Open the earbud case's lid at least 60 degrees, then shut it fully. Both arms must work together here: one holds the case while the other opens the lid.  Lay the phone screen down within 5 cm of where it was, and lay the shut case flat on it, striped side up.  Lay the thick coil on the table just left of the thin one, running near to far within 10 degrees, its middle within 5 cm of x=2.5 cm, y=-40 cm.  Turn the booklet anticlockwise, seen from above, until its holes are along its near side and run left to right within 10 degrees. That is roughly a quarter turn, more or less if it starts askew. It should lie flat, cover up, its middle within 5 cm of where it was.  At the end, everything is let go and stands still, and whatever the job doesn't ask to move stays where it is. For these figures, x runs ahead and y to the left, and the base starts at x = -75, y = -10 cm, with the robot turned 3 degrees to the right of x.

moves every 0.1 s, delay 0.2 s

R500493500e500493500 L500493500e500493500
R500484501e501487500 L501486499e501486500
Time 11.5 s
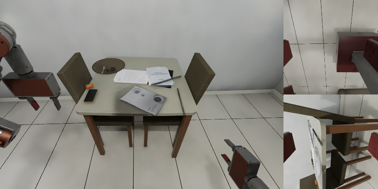C541 R601667333500538593503592462084e566645189 L395612349498600500600502501084e355597318 E500541

R499479501e501484501 L501482499e501482501
R499480501e501482500 L500483499e501483500
R500479501e502480500 L500482499e501482500
R500479501e502482501 L501483499e501482500
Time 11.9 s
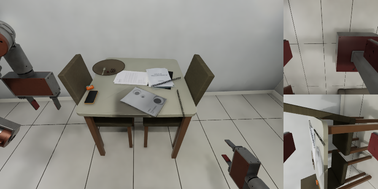C541 R605663334500538592503592462084e570641190 L399607350498600501600502502084e359592319 E500541

R500479501e501483501 L501483499e501482500
R499479501e501483501 L501482499e501482500
R499480501e502483501 L501482499e501482500
R500479502e502483501 L501482499e500482500
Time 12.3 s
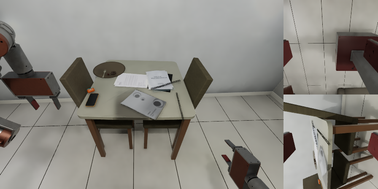C541 R605663335500538592503592462084e570641190 L398607351498600501600502503084e358593319 E500541

R500479501e502483501 L501483498e500482500
R500481501e502485500 L501485498e501484500
R500489501e502492501 L501492499e501491500
R499495501e501498501 L500497499e501497500
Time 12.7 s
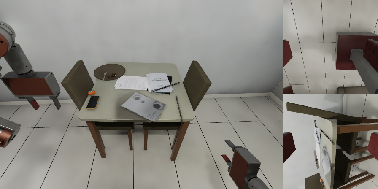C541 R605664332501538592502592462084e568642188 L399607350498600501600502501084e358593319 E500541

R499497501e501500501 Le501499500
R500496501e502501501 Le501499501
R500497501e502501501 Le501499501
R499497502
R499498501
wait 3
R494500499500498504492 L504511505502499502500
R489500498499496508492 L508522510504498505500
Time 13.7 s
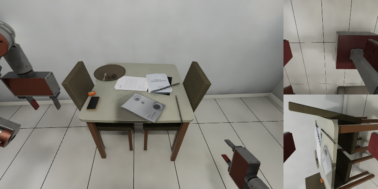C541 R605664332501538592503592462084e569642188 L399608350498600501600502501084e358594319 E500541

R479501496498492515500e529504493 L513539517507496509500e495505496
R470502494498489521500e538504491 L517551522510494511500e498508496
R461500489495487526500 L517557521512494512500
R455496487492486530500 L519559518514495512500
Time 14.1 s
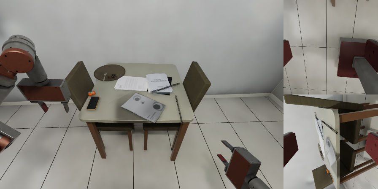C541 R598664331487538592490591461078e574643187 L403620356489599508599511506084e359597318 E500541

R454492486491486529500 L519561512517496511500
R455489485490486527500 L519562508520497510500
R455486484488486526500 L518562498524498508500e516559466
R455483483487486526500 L517562490527500507500e524584438
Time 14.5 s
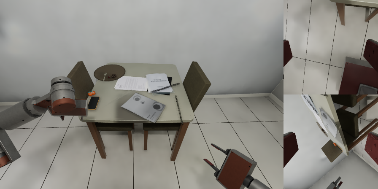C541 R576661325449534579459572443077e585647189 L411648364469589533595525520084e365614310 E500541

R455481483487487525500 L514559476530503504500
R455480483486487525500 L512557465532506501500
R455480482486486525500e505507515 L508550451533511498500e478557360
R456479482486486525500e500506515 L506543441532515496500e459526369
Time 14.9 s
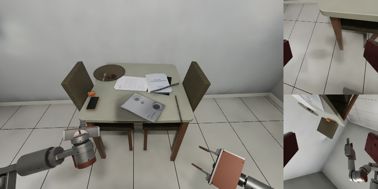C541 R559655318427525563450544425077e588650194 L417668360466568564594521528084e368639286 E500541

R461481484486487522500 L502534436529518496500
R465482486488489519500 L501528437526521496500
R476486491492493513500 L499519453519517497500e465482457
R485491494495495508500 L499512467512512499500e483489469
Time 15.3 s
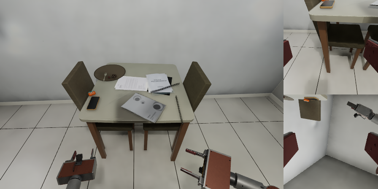C541 R542647311410507544457510410077e589652200 L420684336487533594599503512084e354649242 E500541

R493496497498497504500 L500505483506505499500
R498498499 L500502495
hold
hold
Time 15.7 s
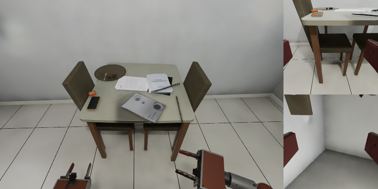C541 R536644309407500538462500407077e586653202 L420689325502518598600500498084e345645231 E500541

hold
B505501500
B510502500
B514503500
B518504500
B519505500
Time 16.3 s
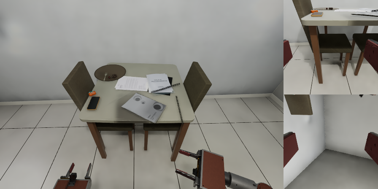C541 R536644309407500538462500407077e586653203 L420689325502518598600500498084e345645232 E500541

B519505500
B520505500
B520505500
B520505500
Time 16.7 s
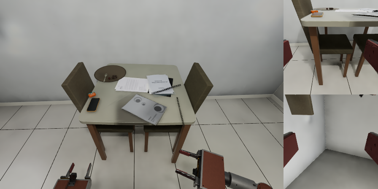C541 R537643313407500537463500407077e587652207 L420688329501518598600500498084e346644235 E500541

B520505500
B519505500
B519506500
B519506500
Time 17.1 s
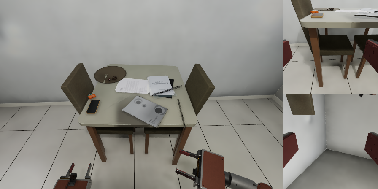C541 R540643313407500536464500407077e591652207 L423688326500518598600500500084e350644231 E500541

B519506500
B520505500
B520505500
B520505500
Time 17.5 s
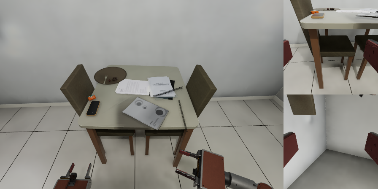C541 R540643312407500536464500407077e591651206 L423688326501518598600500499084e349643231 E500541

B520505500
B519505500
B519505500
B519505500
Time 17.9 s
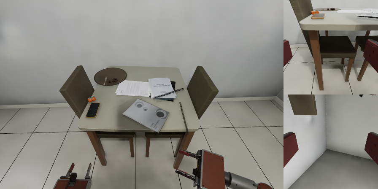C541 R538644312407500537463500407077e589652205 L422689327502518598600500498084e347644233 E500541

B519506500
B520506500
B520506500
B520505500
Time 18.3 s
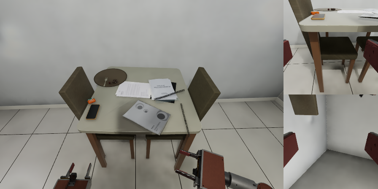C541 R538643309407500536464500407077e590652203 L421688322500518598600500500084e348644227 E500541

B520505500
B519505500
B519505500
B519505500
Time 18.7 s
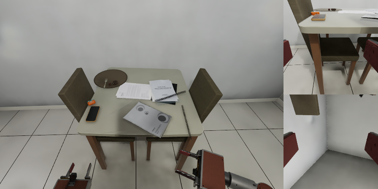C541 R539642317407500536464500407077e591650211 L422687330500518598600500500084e349642235 E500541

B520505500
B520505500
B520506500
B520506500
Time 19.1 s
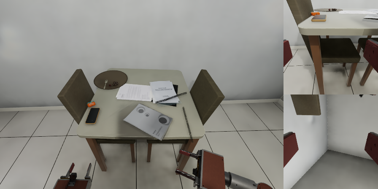C541 R539645313407500537463500407077e590654207 L422691328501518598600500499084e349646234 E500541

B519506500
B519505500
B519505500
B520505500
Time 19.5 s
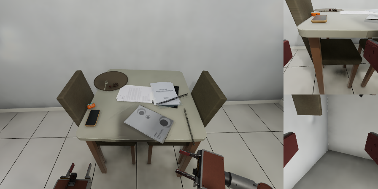C541 R538641310407500536464500407077e590650204 L421687323500518598600500500084e348642228 E500541

B520505500
B520505500
B520505500
B519505500
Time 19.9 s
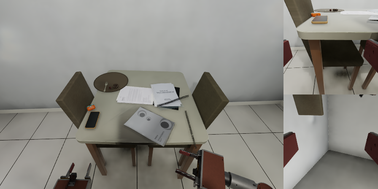C541 R538643307407500537463500407077e588651201 L421688322502518598600500498084e347643229 E500541

B519506500
B519506500
B519506500
B520505500
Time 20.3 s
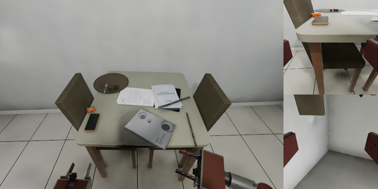C541 R537644316407500538462500407077e587653209 L420689331502518598600500498084e346645237 E500541

B520505500
B520505500
B520505500
B520505500
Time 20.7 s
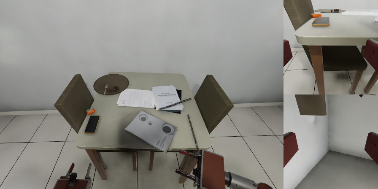C542 R540647308407500537463500407077e591656201 L423692322501518598600500499084e350648228 E500541

B519505500
B519506500
B519506500
B519506500
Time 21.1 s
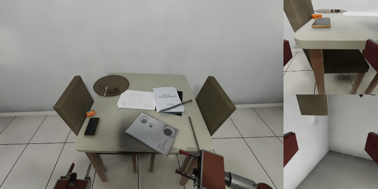C542 R539646310406500535465500406077e592654205 L422691323500518598600500500084e350646228 E500541

B520505500
B520505500
B520505500
B520505500
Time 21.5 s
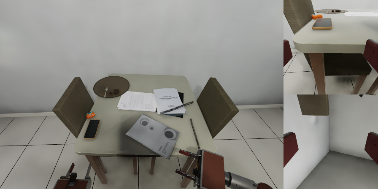C541 R534646312407500537463500407077e584655206 L417691327501518598600500499084e343647233 E500541

B520505500
B519505500
B519505500
B519506500
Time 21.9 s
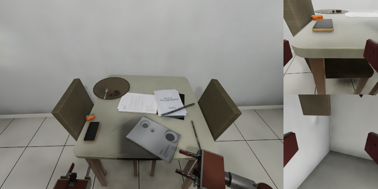C540 R536642312408500538462500408077e585651205 L419687329503518598600500497084e344643236 E500541

B519506500
B520506500
B520505500
B520505500
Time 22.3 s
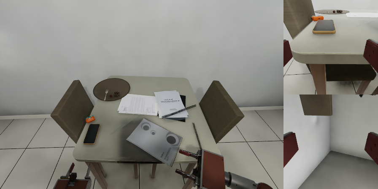C542 R534648310407500537463500407077e585657203 L417693324501518598600500499084e344649230 E500541

B520505500
B519505500
B519505500
B519505500
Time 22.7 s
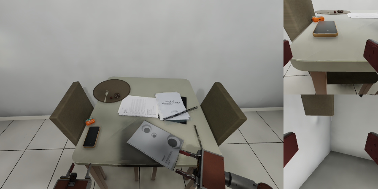C541 R539644312407500537463500407077e590653206 L422689327501518598600500499084e348645232 E500541

B519505500
B520506500
B520506500
B520506500
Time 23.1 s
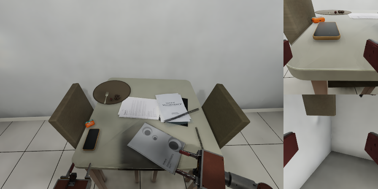C540 R534638313407500537463500407077e585646207 L417683327501518598600500499084e343638233 E500541

B520505500
B519505500
B519505500
B519505500
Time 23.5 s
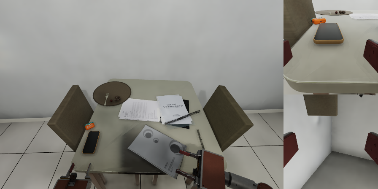C542 R539645311407500537463500407077e590653205 L422690326501518598600500499084e348645231 E500541

B520505500
B520505500
B520505500
B520506500
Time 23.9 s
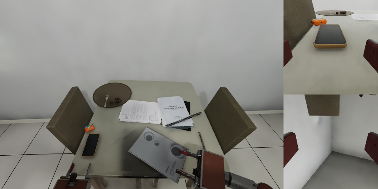C540 R538641312407500536464500407077e590650206 L421686326501518598600500499084e348642232 E500541

B515505500
B510503500
B505502500
hold
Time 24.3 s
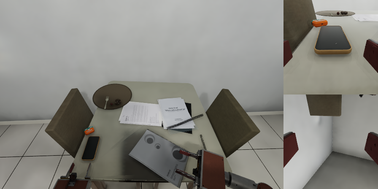C541 R537643311407500537463500407077e588652205 L420688325501518598600500499084e347644230 E500541

hold
hold
L503507509
L506514517500499501500
L506513523e518510496
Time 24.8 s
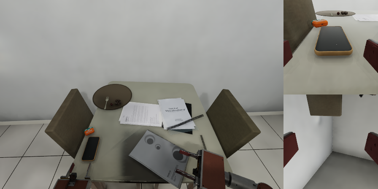C541 R536642310407500537463500407077e587651204 L420688326501518598600500499084e347643231 E500541

L505511525e518509493
L502507522
L501503521
L500502517e510504494
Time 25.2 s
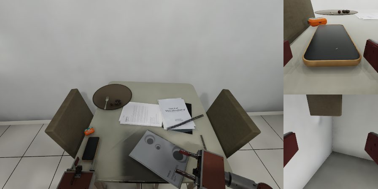C541 R536642310407500537463500407077e587651204 L421693335500518598600501500084e353647231 E500541

L500501514e512505487
L501501505499500500475
L501500500500500500475
L500500500500500500487
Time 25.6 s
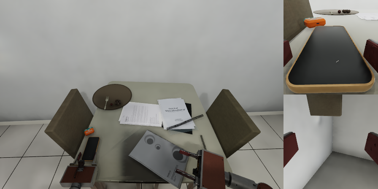C541 R537642313407500536464500407077e589650207 L422692343499517599600501501079e358648230 E500541

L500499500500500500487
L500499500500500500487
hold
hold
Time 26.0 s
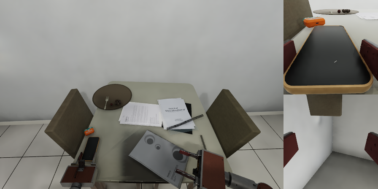C541 R537642313407500536464500407077e589650207 L422693343499517599600501501073e358648230 E500541

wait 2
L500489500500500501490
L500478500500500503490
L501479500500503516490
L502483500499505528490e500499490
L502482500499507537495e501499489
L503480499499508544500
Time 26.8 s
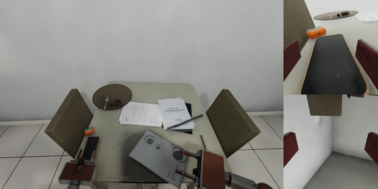C541 R537642313407500536464500407077e589650207 L422685344498517599598520498063e357647229 E500541

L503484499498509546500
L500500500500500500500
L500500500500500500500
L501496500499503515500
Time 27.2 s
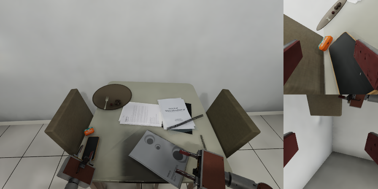C541 R537642313407500536464500407077e589650207 L423679343498519598574566489060e357647227 E500541

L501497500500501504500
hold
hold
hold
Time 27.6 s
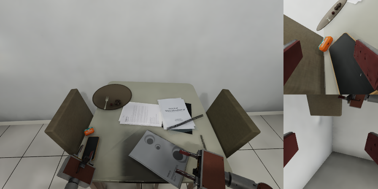C541 R537642313407500536464500407077e589650207 L424679343498519598570571488060e357647227 E500541

hold
L499503499500498493524
L499506498500497486524
L499510497501495475508
L498514496502493466500e508502488
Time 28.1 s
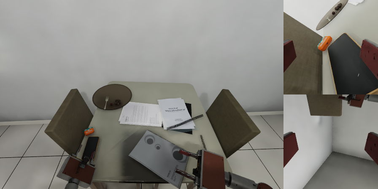C541 R537642313407500536464500407077e589650207 L423680343498519598577563490083e357647226 E500541

L498516495502493465500e509502489
L498516495501493466500
L498511497501495475500
L499507498501497484500
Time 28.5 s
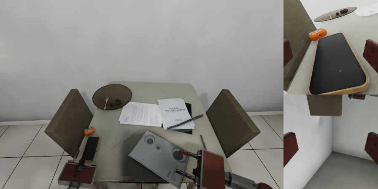C541 R537642313407500536464500407077e589650207 L422686341497517599598521499083e359648223 E500541

L500503499500498493500
hold
hold
hold
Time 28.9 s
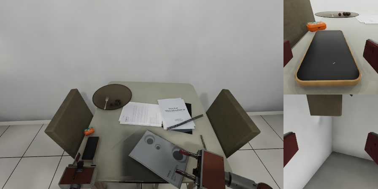C541 R537642313407500536464500407077e589650207 L422689341497517599600501503083e361648223 E500541

hold
L500506503
L499513507500499499500
L499512505
L500508502
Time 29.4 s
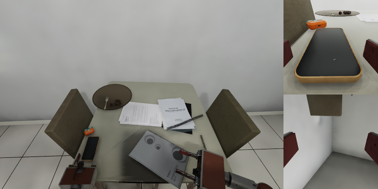C541 R537642313407500536464500407077e589650207 L422691341496517598600500504083e361649223 E500541

L500504501500500500476
L501500501500500500476
L500500500500500500487
L500500500500500500487
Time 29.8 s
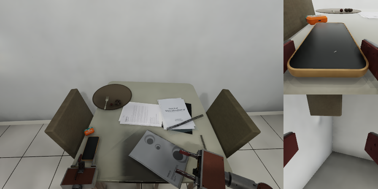C541 R537642313407500536464500407077e589650207 L422694342496517598600500504074e363649224 E500541

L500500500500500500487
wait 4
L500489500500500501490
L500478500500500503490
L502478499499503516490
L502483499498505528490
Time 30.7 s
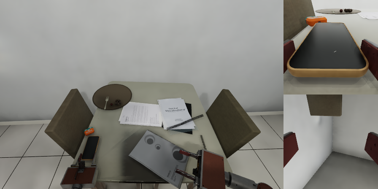C541 R537642313407500536464500407077e589650207 L422691342496517598600501504074e362649224 E500541

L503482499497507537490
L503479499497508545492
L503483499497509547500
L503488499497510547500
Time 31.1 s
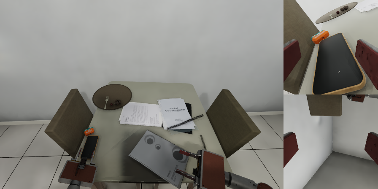C541 R537642313407500536464500407077e589650207 L423682343495518598587549495063e361648223 E500541

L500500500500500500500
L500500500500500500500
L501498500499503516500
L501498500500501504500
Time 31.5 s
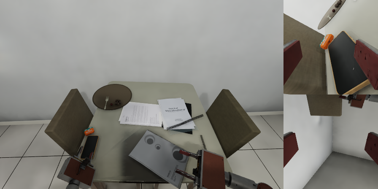C541 R537642313407500536464500407077e589650207 L424679342495520598559580487061e360648223 E500541

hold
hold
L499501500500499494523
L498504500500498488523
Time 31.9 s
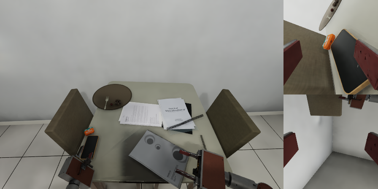C541 R537642313407500536464500407077e589650207 L424679342495520598556582486061e360648223 E500541

L496508501500496479508
L495510501500494471500e503500494
L495512501501493467500e503500494
L495513500501493465500
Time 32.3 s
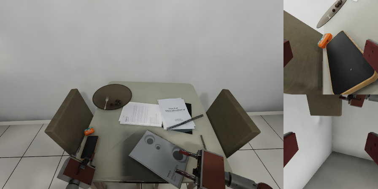C541 R537642313407500536464500407077e589650207 L423681342496520598576565490083e360648223 E500541

L495512501501494467500
L495511501500494469500
L497508501500495478500
L498505500500497487500
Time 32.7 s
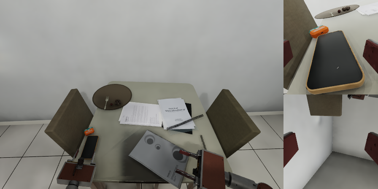C541 R537642313407500536464500407077e589650207 L421686343497520598598518500083e360648222 E500541

L499502500500499494500e497499504
Le497499504
hold
hold
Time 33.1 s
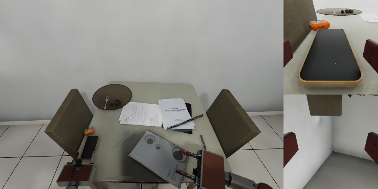C541 R537642313407500536464500407077e589650207 L420688342496521598600501504083e360648222 E500541

hold
L500502505
L501505511501500499500
L501507514502500499500
L501507515
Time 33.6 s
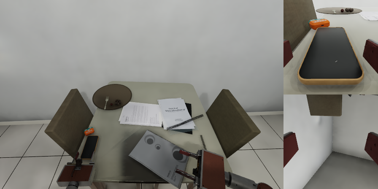C541 R537642313407500536464500407077e589650207 L420690344497521598600500503083e360648223 E500541

L501505512
L501503509
L500503508
L500503507
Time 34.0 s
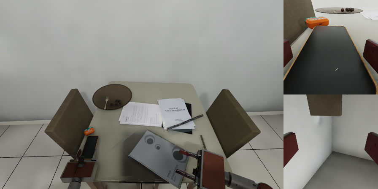C541 R537642313407500536464500407077e589650207 L420693349497519598600500503083e362649227 E500541

L500501504501499500466
L500500501501499500466
L500500500500500500476
L500500501500500500476
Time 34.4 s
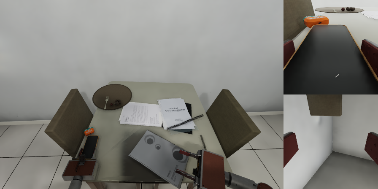C541 R537642313407500536464500407077e589650207 L420694350496519598600500504074e363650229 E500541

L500499501500500500476
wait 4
L500496500
L500492499
L500490499
L500490499
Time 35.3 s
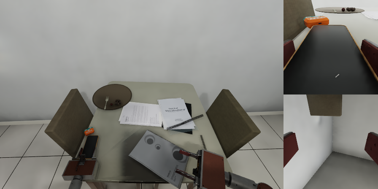C541 R537642313407500536464500407077e589650207 L420692351496519598600500504074e363650229 E500541

L500491499
L500492499
L500495499
hold
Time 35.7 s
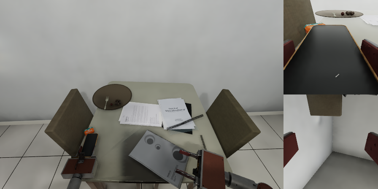C541 R537642313407500536464500407077e589650207 L420689351496519598600500504074e362649228 E500541

hold
hold
L500496500500501506490
L501492500500503513490
L502487499499505523490
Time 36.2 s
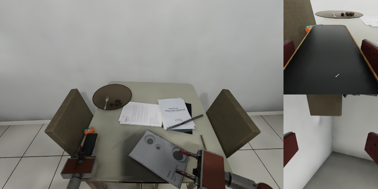C541 R537642313407500536464500407077e589650207 L420688351496519598600502504074e362649228 E500541

L502484499498506531490
L503485499498507534490
L504487498498507536490
L503490498499507536490
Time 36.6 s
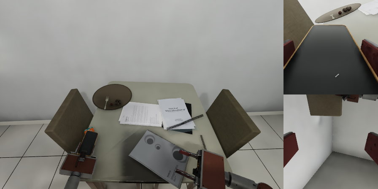C541 R537642313407500536464500407077e589650207 L421682351496520598592540496074e360649228 E500541

L503493499499508536490
L503495499498508537490
L503497499498508536490
L503498499498508535490
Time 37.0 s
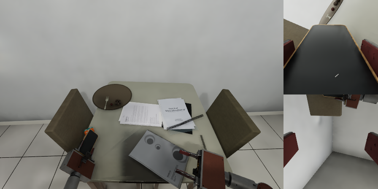C541 R537642313407500536464500407077e589650207 L422680349496521598554583484074e359648230 E500541

L503498499499508536490e503501499
L504496499499508536490e505502495
L504495498498508536490
L503494498498509536490
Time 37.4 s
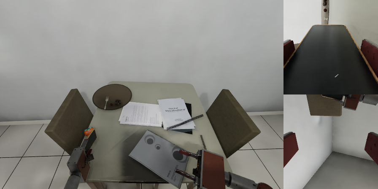C541 R537642313407500536464500407077e589650207 L424678349496522598499598478074e358648232 E500541

L503493499498509536490
L502495500499509536490e504502496
L503497499499509536490e507503491
L502504498498509536490
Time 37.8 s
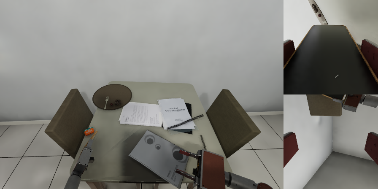C541 R537642313407500536464500407077e589650207 L425676348497523597444580479074e357648234 E500541

L501510500498509536490
L500512500499509536490e503501500
L500512501499509535490e505502496
L500510500499507527490
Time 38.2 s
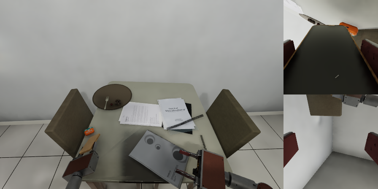C541 R537642313407500536464500407077e589650207 L426679348497525597408537488074e358648234 E500541

L500510498499505519490
L500511496499502510490e508503487
L500513495e512504479
L501513493496500500490
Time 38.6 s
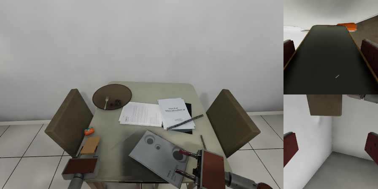C541 R537642313407500536464500407077e589650207 L425684348496525597400500496074e359649233 E500541

L501510493492501500490
L500508494490500500490
L500509495489500499490e508502488
L500509496488500499490e509502489
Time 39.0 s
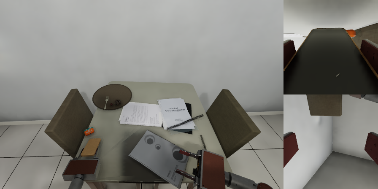C541 R537642313407500536464500407077e589650207 L426687346496532595400499497074e362649229 E500541

L501511495487499498490
L500509498489499499490
L500509499490500499490
L500505499495500499514
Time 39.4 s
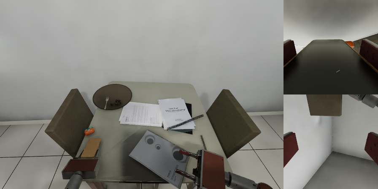C541 R537642313407500536464500407077e589650207 L426691344497547588400500496073e364650227 E500541

L500502499498499499511e503501498
L500500500500500500506
hold
hold
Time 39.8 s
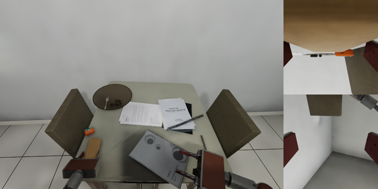C541 R537642313407500536464500407077e589650207 L426693344497554584400500496084e365651228 E500541

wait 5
L500487500
L500475500
L504471516497492500500
L507471532494485500500
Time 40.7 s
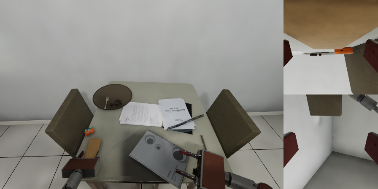C541 R537642313407500536464500407077e589650207 L426689344497553584400500496084e370652231 E500541

L510481549488479496500
L508493559482475493500
L499493562476475488500
L489491560471476485500e547465609
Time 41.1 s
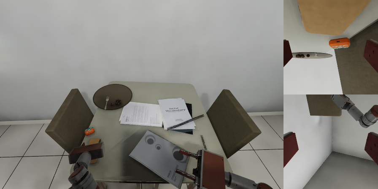C541 R537642313407500536464500407077e589650207 L427683358478566572404499472084e387655247 E500541

L477492548475482486500e512460594
L467493539480487489500
L472504522489493494500
L481510510497498497500e481492511
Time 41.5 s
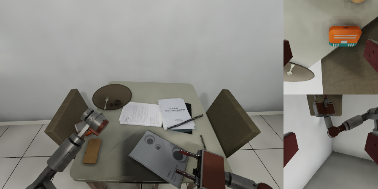C541 R537642313407500536464500407077e589650207 L419682379477591535417501444084e404645284 E500541

L490508502e484498503
L495501501
hold
hold
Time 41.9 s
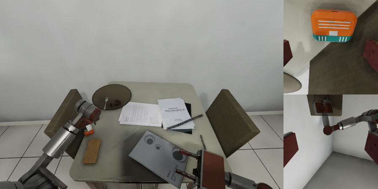C541 R537642313407500536464500407077e589650207 L411685383479594528420500440084e399641290 E500541

L502510499500502500500
L504519497500505500500
L503522497500504501500
L501521499
L500515500e490500499
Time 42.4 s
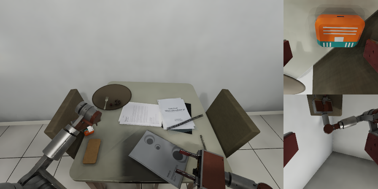C541 R537642313407500536464500407077e589650207 L413689383481594529418501443084e398642289 E500541

L500510499e490499500
L499504500
hold
hold
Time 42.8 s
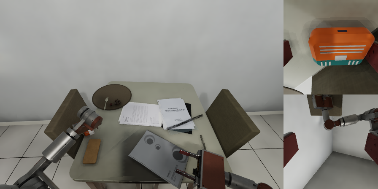C541 R537642313407500536464500407077e589650207 L412695383480593529417500444084e396642288 E500541

hold
L498497499
L497495498
L498499498
L499504499
L499504500
hold
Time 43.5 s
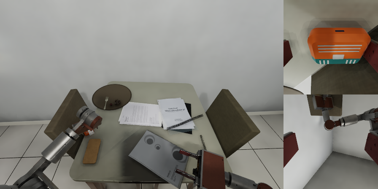C541 R537642313407500536464500407077e589650207 L412695382480594529417500444084e396642288 E500541

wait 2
L500501500
L500503500
L504502502498501498500
L508501505497501497500
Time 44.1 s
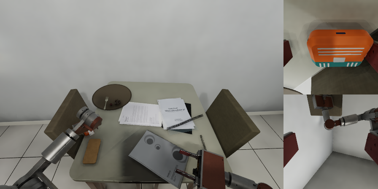C541 R537642313407500536464500407077e589650207 L412696383480594530417500444084e396642288 E500541

L509500506497500497484
L510500507496500497484
L509500504494500496493
L508500502492500494500
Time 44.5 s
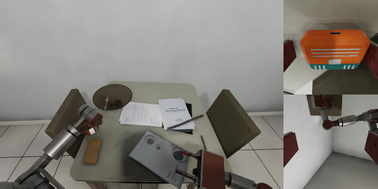C541 R537642313407500536464500407077e589650207 L414696384483595525417500445073e397640291 E500541

L505501497489500493500e495484520
L504501495488500492500e493482521
L502500495489500492500
L502500495490499493500
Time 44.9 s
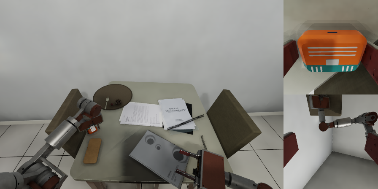C541 R537642313407500536464500407077e589650207 L416697385492599513416501446069e397635299 E500541

L502501496494499496500
hold
hold
hold
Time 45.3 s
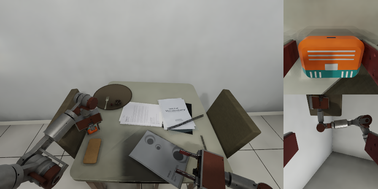C541 R537642313407500536464500407077e589650207 L417697383500600502416501445069e396630303 E500541

L500499498
L500498496
L501499496
L502502497
L502502498500500500476
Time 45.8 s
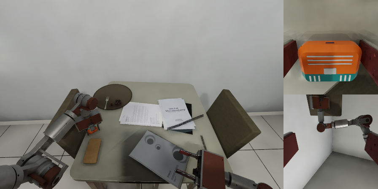C541 R537642313407500536464500407077e589650207 L417697382501600501416501445069e396631303 E500541

L501500499500500500476
L502501498499500500486
L501500499499500500486
L500499500500500500486
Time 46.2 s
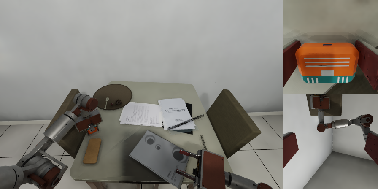C541 R537642313407500536464500407077e589650207 L417697381500600501416501445059e396631302 E500541

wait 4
L502490500
L503481500
L513474497
L522471493500499500490
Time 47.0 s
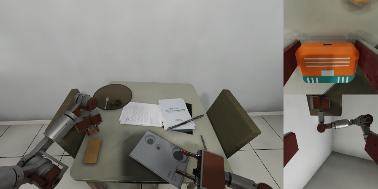C541 R537642313407500536464500407077e589650207 L418695380500600500417500445059e397631302 E500541

L528476489497485501490
L529482486495472503490e523492508
L531484485493464504490e524489510
L530486485492459504490
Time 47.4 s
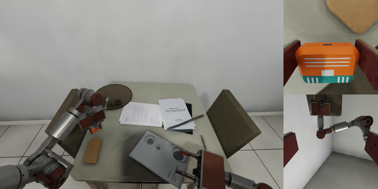C541 R537642313407500536464500407077e589650207 L428685376499600497427498432059e404630304 E500541

L532486485492458504490
L533485484492457504490e526487506
L534485483492457504490e519487507
L532486483491458505490
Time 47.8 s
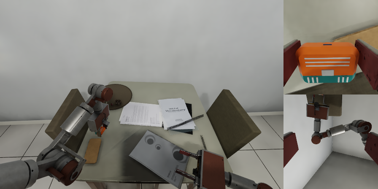C541 R537642313407500536464500407077e589650207 L441680369499599484482484403059e417625307 E500541

L534485484491458505490
L535485485492458505490e518492500
L535485485491458505490e512495500
L532486484491458505490
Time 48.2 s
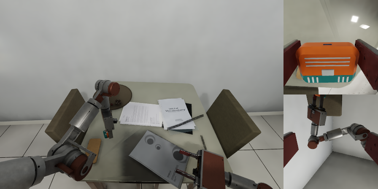C541 R537642313407500536464500407077e589650207 L455674363506596473547473416059e427621308 E500541

L534485485491457505490
L535486485490458505490
R494503507 L534487486490458505490
R488505515 L533487487490458505490
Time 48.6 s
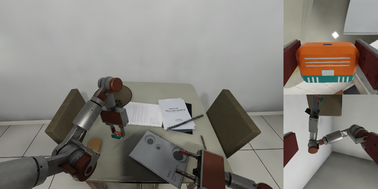C541 R537642313407500536464500407077e589650207 L469667357519593468590471468059e431620307 E500541

R484507521 L533487487490458505490
R481508524 L533487487490458505490
R480508526 L533487488490459505490e496511491
R480508526500501500500 L532487488489459505490e496511491
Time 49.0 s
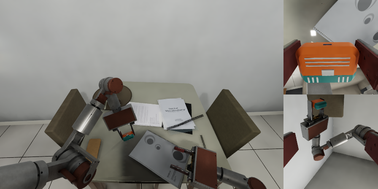C541 R532644319407500536464499407077e586652212 L483662352532590471591479536059e432623304 E500541

R480508526 L529489489490461504490
R480508526 L527490490491464504490
R480508526 L519492492494475503490e497505496
R480508526 L512495495496485501490e494502500
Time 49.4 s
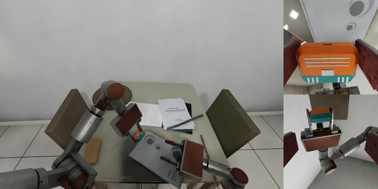C541 R523648330407500536464499407077e581653221 L496657348542589480553494585059e431627300 E500541

R483506522e500502519 L505498498498493501490
R486505517e504502515
R493503509 Le488498507
R499500503 Le488499507
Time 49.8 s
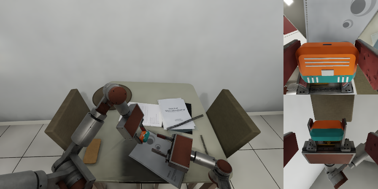C541 R515651339407500536464499407077e579654230 L501655346544588484535500594059e431629299 E500541

hold
hold
hold
hold
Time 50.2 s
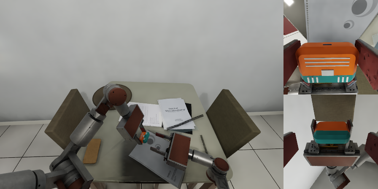C541 R514652341407500536464499407077e579654232 L501656346543589483535500594059e429629300 E500541

hold
hold
hold
hold
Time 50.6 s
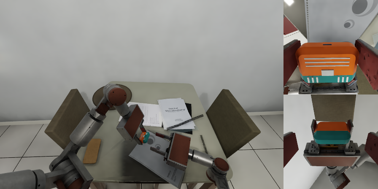C541 R514652341407500536464499407077e579654232 L501656345543588483535500594059e428629300 E500541

R493500502
R486501505501498501500
R483500506
R483499506
R487499505e502500504
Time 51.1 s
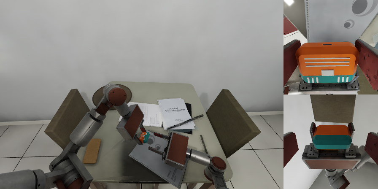C541 R511653342406499535465500406077e578654233 L501655345543588483535500594059e428629300 E500541

R491499504e506501503
R496500502
hold
hold
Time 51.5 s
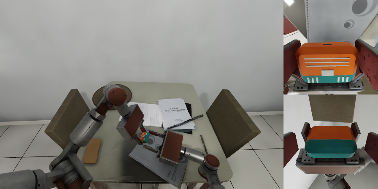C541 R505652343406498535465500406077e577654235 L501655345543588483535500594059e428629300 E500541

hold
R500499500500500500468
R500499500500500500468
R500500500500500500486
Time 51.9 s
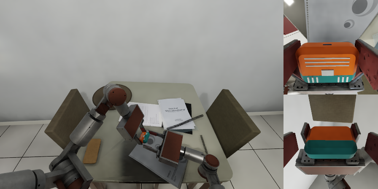C541 R505652343406499535465500406069e577654236 L501655345543588483535500593059e428629300 E500541

R500500500500500500487
R500499500500500500487
R500500500500500500487
R501499500500500498490
R502499500499499495490
R502499500497499490490
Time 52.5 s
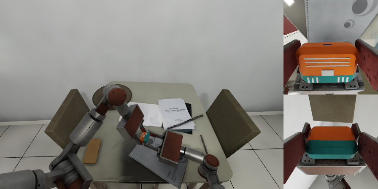C541 R505652344406499535465500406059e578654236 L501655345543588483536500593059e428629300 E500541

R502499500495500485490
R503498499493501478490
R503497499492501474490e519502528
R503496500491500473490
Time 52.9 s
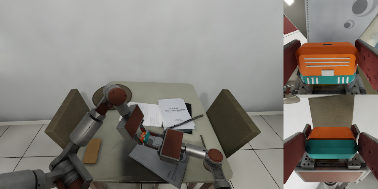C541 R506652343407517534466499406059e582655239 L501656345543589483535501594059e428629300 E500541

R503495500491500472490
R503495501491500472490
R503495501491500472490
R502493502491500472490
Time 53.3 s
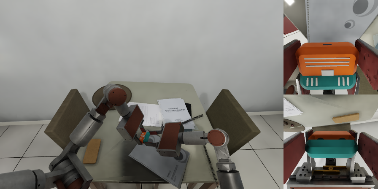C541 R507650343422556528466500406059e585654257 L501656345543589483535501594059e428629300 E500541

R501493501491500472490
R500492502491500472490
R499493501491500473490
R499493502493500478490
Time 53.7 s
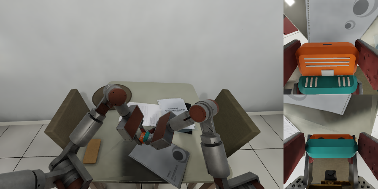C541 R507649343452586518466500406059e575643283 L500656345543589483535501594059e428629300 E500541

R499494501494500482490
R500496501496500488490
R500497501498500492490
R500498500499499496490
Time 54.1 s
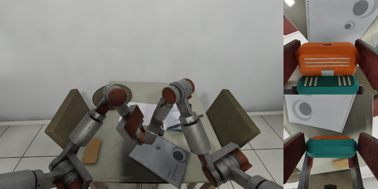C541 R506647343480598508466500406059e565630298 L500656345543589483535501594059e428629300 E500541

hold
hold
hold
R501499501502500502490
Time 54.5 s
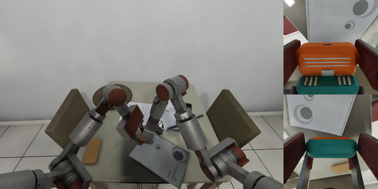C541 R506647343485599506465501406059e564628300 L501656345543589483535501594059e428629300 E500541

R501499501503500505490
R501501501504499510490
R501502500505499513490
R502504499507500518490
R502504500509500522490
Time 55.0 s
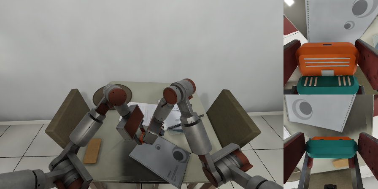C541 R507647343475596510466501406059e567633296 L501656345543589483535501594059e428629300 E500541

R502505499510499524490
R502505499510500525490
R502506499509500525490
R502506500509500524490
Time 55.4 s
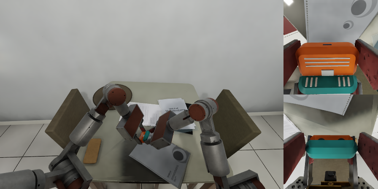C541 R507649343445581521466501406059e578646279 L501655346544589484535500594059e428629300 E500541

R501505500509500524490
R500505500509500525490
R500505500509500525490
R500505499509500524490
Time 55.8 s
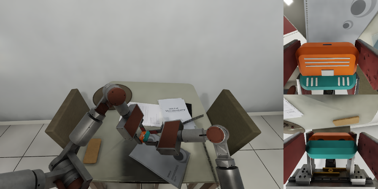C541 R507650344417547530466501406059e586655253 L501655346544588484534500594059e428629300 E500541

R499504500509500524490e488499466
R498503500509500524490e482497477
R498503500507500520490
R499502501505500516490
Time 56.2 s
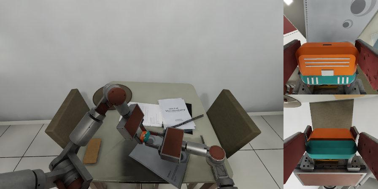C541 R506652344407514533466502406059e585656239 L501655346544588484535500594059e428629300 E500541

R499500501503500510490
R499499500502500506490
R499499500501500503518
R500500500499500501518
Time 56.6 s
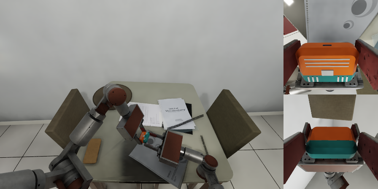C541 R506653344406493534466502406059e580655237 L501655346543589483535500594059e428629300 E500541

R500500500500500500509
hold
hold
hold
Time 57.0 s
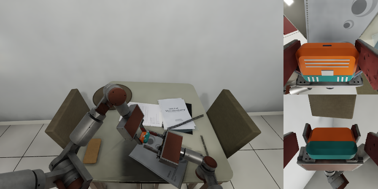C541 R506653344406491534466501406076e580655237 L501655346543589483535500594059e428629300 E500541

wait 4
R510500496
R521501492
R526507499500499492479 L488504501501500501490e476500509
R528512507500499484479 L477508502501499502490e463502511
R524517525502497471491 L458515504502498505490
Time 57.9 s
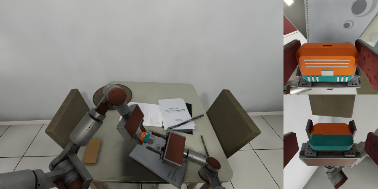C541 R511653342406493533467502406070e583655237 L500656345543589483536500593059e426629301 E500541

R518522540502495461500 L446519505502498507490
R525521548503493460500 L440522504502498508490e451508498
R533519548502492462500 L439522504503497508490e449507497
R540517545500491466500 L438522504503497508490
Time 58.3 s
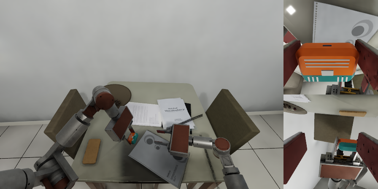C541 R520662354410534528477516404057e599655254 L482661347537592487533500594059e410631302 E500541

R543514542500490469500 L438522503502497508490
R547513540499490471500 L438521503502497509490
R548511538498490473500 L438521503502497509490
R550510536498491475500 L439521503502497508490
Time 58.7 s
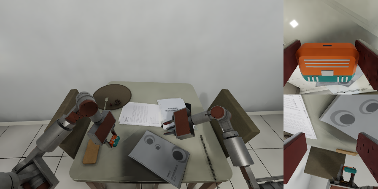C541 R538671373437576515504522402056e609642289 L453671349524597493529500596059e389634298 E500541

R550509535498490475500 L438521503502497509490
R551508534497490475500 L448523502502497508490
R551507534497490475500 L458524501502498506490
R550507532498490476500e482462534 L477524500501499503490
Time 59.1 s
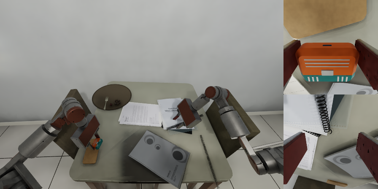C541 R557676386464593506523515404056e611627308 L431679349514599496525500597059e377636293 E500541

R548506530498491477500e477464529 L492524500
R528511518498495486500 L498513500
R512513509499498494500 L499503499
R504509502
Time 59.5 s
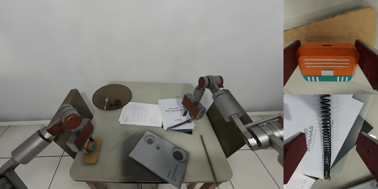C541 R577681399496600500539501408056e605613321 L423688350510599498523500597059e371637288 E500541

hold
hold
hold
R499509501501501500489
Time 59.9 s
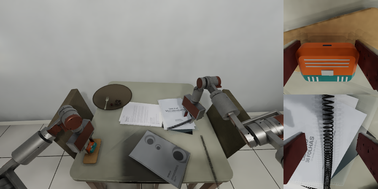C541 R579684400500600499540499408056e603611323 L423689350510599498523500597059e371637288 E500541

R498518503501502500489
R498523502500502500495 L500506499
R498524501 L500512498499501500490
R499519500500501501494 L500511498
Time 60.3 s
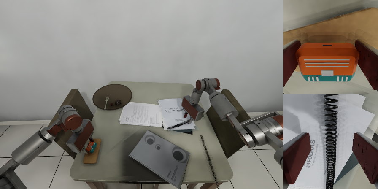C541 R578689401500600500538500408047e602611323 L423689350510599498524500597059e371637287 E500541

R500512500500501500494 L500508499
R500506500500500500460 L500504499500500500517
R499501500500500500460 L500501500500500500517
R501500499500500500476 L501500500500500500508
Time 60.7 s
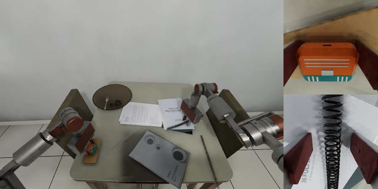C541 R578695401500600500537500407025e599611322 L423693349510599497525501597067e371638287 E500541

R501500500500500500488
R500500500500500500489e496501499
R500500499500500500489
hold
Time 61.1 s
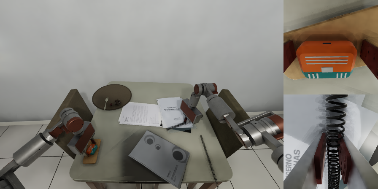C541 R578695401499600500537500407013e599612322 L423693349510599497525501597075e371638286 E500541

hold
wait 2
R500490500 L500491500
R500479499 L499483500
R502476487500493500490 L500478501
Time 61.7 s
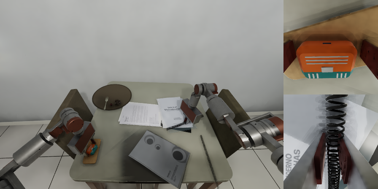C541 R577694401500600500538500407013e600613321 L423693348510599496525501597075e371638287 E500541

R503478474500486500490 L500475501
R506491454500477500490 L500474501
R507500441500471500490 L501474500
R508505435499469499490e528540455 L501477500
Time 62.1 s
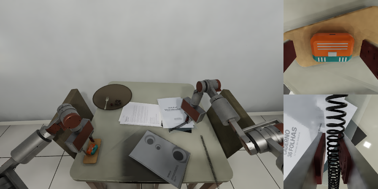C541 R577685393499600501552501415013e606619317 L423685348510599496525502597075e371636289 E500541

R507504436499469499490e525533456 L501481501
R507504436499470500490 L500490501
R508504435499469500490 L500497500
R507503436499469500490
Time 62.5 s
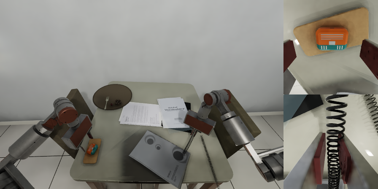C541 R580686367499600500585501448013e619633300 L422677348510599496525502597075e371634292 E500541

R507503436500469500490
R506508451500476500490
R505514465499483499490
R503519482500492499490
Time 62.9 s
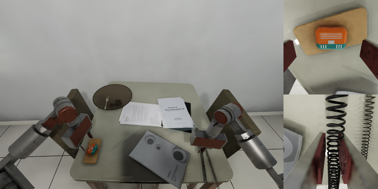C541 R583687342499600500600501490013e632639284 L423676348510599496525501597075e371634292 E500541

R501523494e499507485
R500518499e496506490
R500511499
R500505499499500501519
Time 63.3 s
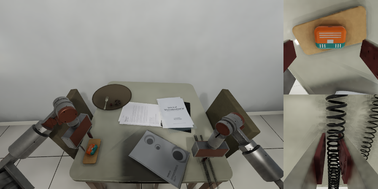C541 R585696335500600500600500501013e636642277 L423676348510599496525501597075e371634292 E500541

R500501499500500500519
R500500500500500500510
hold
hold
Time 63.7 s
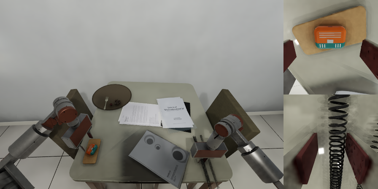C541 R584697335499600500600501502031e636642276 L423676348510599496525501597075e371634292 E500541

hold
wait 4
R500490500 L507500501503505501460
R500481500 L514501501506511503460
R494471502503496502470 L527503502511522505460
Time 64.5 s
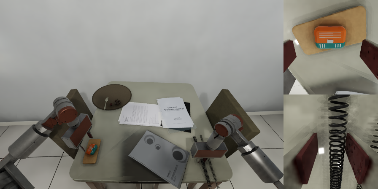C541 R584696335500600499600500502031e636642277 L423676349509600497527500596057e372634293 E500541

R488465503506493503470 L537504503516530506460
R471474506513485508488 L544505503518534507472
R456484509519477513500 L547505502519537508495
R449492508521474514500 L545505502519536508500e518510494
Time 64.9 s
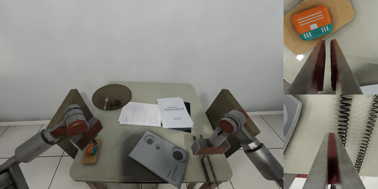C541 R579685336495600507599505511000e637641278 L435678350503599513558488580002e374634294 E500541

R447496508522473515500 L543504502519535508500e518514488
R446499506522473515500 L544505499518534507500
R446501505522474515500e504508467 L544505499518534507500
R445502505523475515500e500508470 L545507499520535508500e525533454
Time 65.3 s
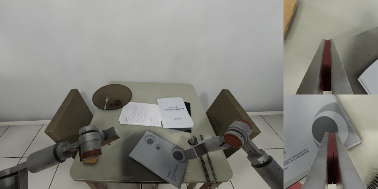C541 R557681340466589530584515552000e641643268 L455678352505592539593481533000e381638292 E500541

R445503504523476515500 L548509497521535508500e523533448
R453506502519480512500 L540513495517529507500
R460508502516484510500 L533515495514524506500
R477513501508492506500 L518518498508514503500e504511473
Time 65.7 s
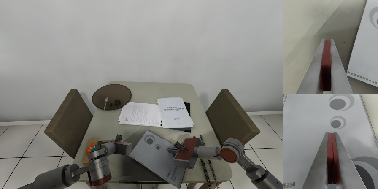C541 R535682343436566539556506583000e642645258 L475681352520579558597493477000e388647278 E500541

R492517500502498502500 L506522498502504501500e506511473
R498510499 L501513499
R499503499 L501504499
hold
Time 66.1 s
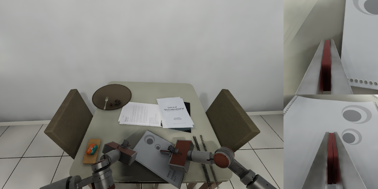C541 R527688343427557538546499589000e641646258 L481689351526574562592501460000e389652269 E500541

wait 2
R498506501 L497506500500501500500
R496512502499501501500 L495513499
R496511501 L496512499e504507476
R498509499 L498509500e511509471
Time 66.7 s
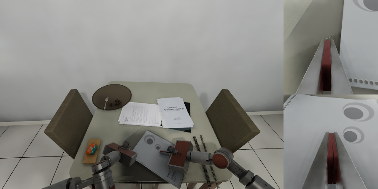C541 R527690343427557538546500589000e641646257 L481691351527574562591500459000e389652267 E500541

R500507500 L500506498
R500507500
R500504500 Le508503486
Le508503486
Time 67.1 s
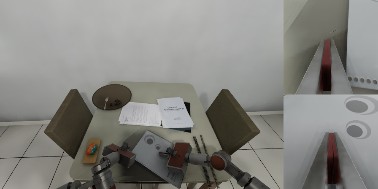C541 R526693343427557538547500588000e640647257 L480694351527574562591500459000e392655260 E500541

hold
hold
hold
hold
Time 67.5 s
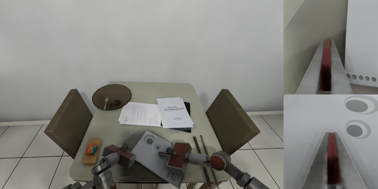C541 R526693344427556538547500588000e639647257 L480695351527574561591500460000e393655257 E500541

R500500499 L501499500501500499500
R499500499500499499500 L502499499
L505500496e517504479
L507500494e523505474
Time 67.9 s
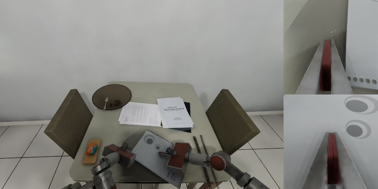C541 R526693344427557538546500589000e639647257 L480694351527573562591500459000e394656256 E500541

L505500486
L500499482
L499500479e508503470
L500501479e512502466
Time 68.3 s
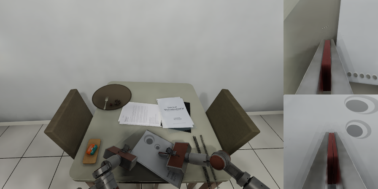C541 R526693343427557538546500589000e639647257 L482694347527573562591500459000e400657247 E500541

L502501478
L503500478
L504500479
L504500480e511498471
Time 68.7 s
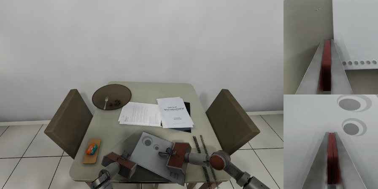C541 R526693343427557538546500589000e639647257 L482695339527573562591501460000e402658237 E500541

L505500480e514498469
L506501478
L507501480
L504500489
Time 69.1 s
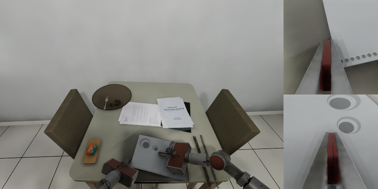C541 R526693343427557538546500589000e639647257 L483695331527573562591501460000e405658228 E500541

L501499497e505498492
Le505499494
hold
hold
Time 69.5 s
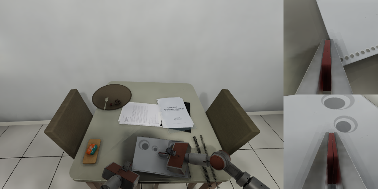C541 R526693343427557538546500589000e639647257 L485695327527574562591501460000e407657224 E500541

hold
L501500499500502500500
L502501498500504501500
L504500495499507501500
L505500493498509501500e497500502
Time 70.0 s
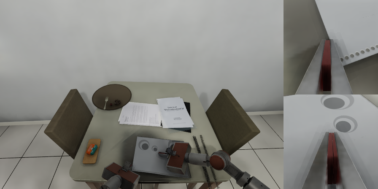C541 R526693343427557538546500589000e639647257 L485695326528574562591501458000e407657223 E500541

L506500492497512501500e496500504
L508500491497514501500
L507500491498510501500
L506500493499505500500
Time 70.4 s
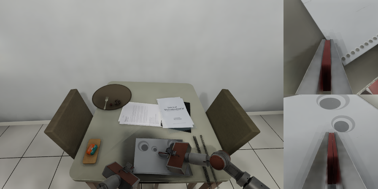C541 R526693343427557538546500589000e639647257 L488695323536576554583501444000e405657225 E500541

L504499496e511498488
L503499497e515498484
L502500498
hold
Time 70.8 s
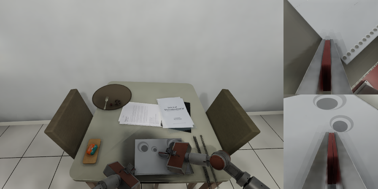C541 R526693344427557538546500589000e639647257 L490695321539577551579501438000e404658227 E500541

hold
hold
R501489499 L493493500500500500540
R502477498 L487486501500500500540
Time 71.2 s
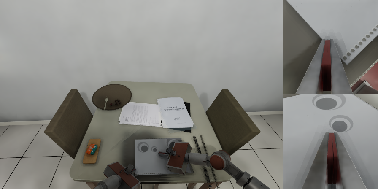C541 R526693344427557538546500589000e640647257 L490695321539577551579501439000e405657225 E500541

R512465493501500500540 L484472504500500500525
R522457488501500500540 L483460506e507500507
R522465489501500499525 L487465506e510500506
R517475491 L491474504
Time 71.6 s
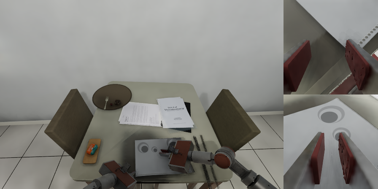C541 R528682341427557537546501589027e643645257 L485687321539578550579500438039e404657226 E500541

R509487495 L495486502
R503495499 L498494501
Le511499492
Le514498488
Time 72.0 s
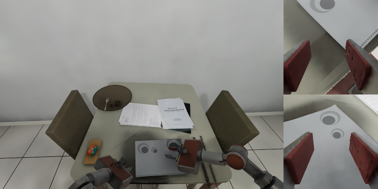C541 R537678337428558538546499589040e652644253 L484682322539577550579500438039e405659229 E500541

Le514498489
Le512498490
Le513498490
Le513498490
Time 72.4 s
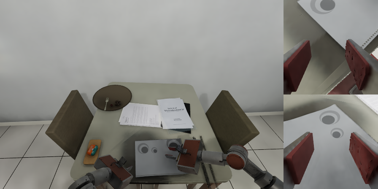C541 R537678337428558538546499589040e652644253 L484681322540577550578500438039e404659230 E500541

Le513498490
Le513498490
Le513498490
Le513498490
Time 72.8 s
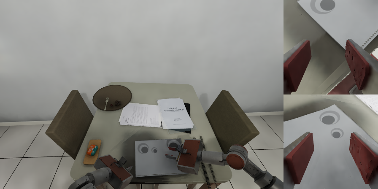C541 R537678337428558538546499589040e652644253 L484681322540577550578500438039e404659230 E500541

Le513498490
Le513498490
Le513498490
Le513498490
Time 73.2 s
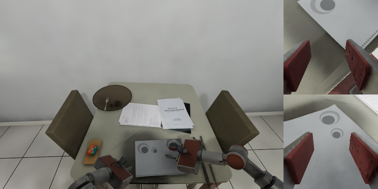C541 R537678337428558538546499589040e652644253 L484681322540577550578500438039e404659230 E500541

Le513498490
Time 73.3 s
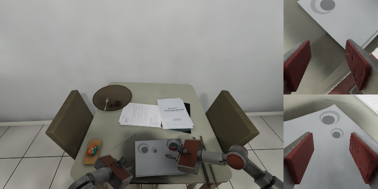C541 R537678337428558538546499589040e652644253 L484681322540577550578500438039e404659230 E500541

done
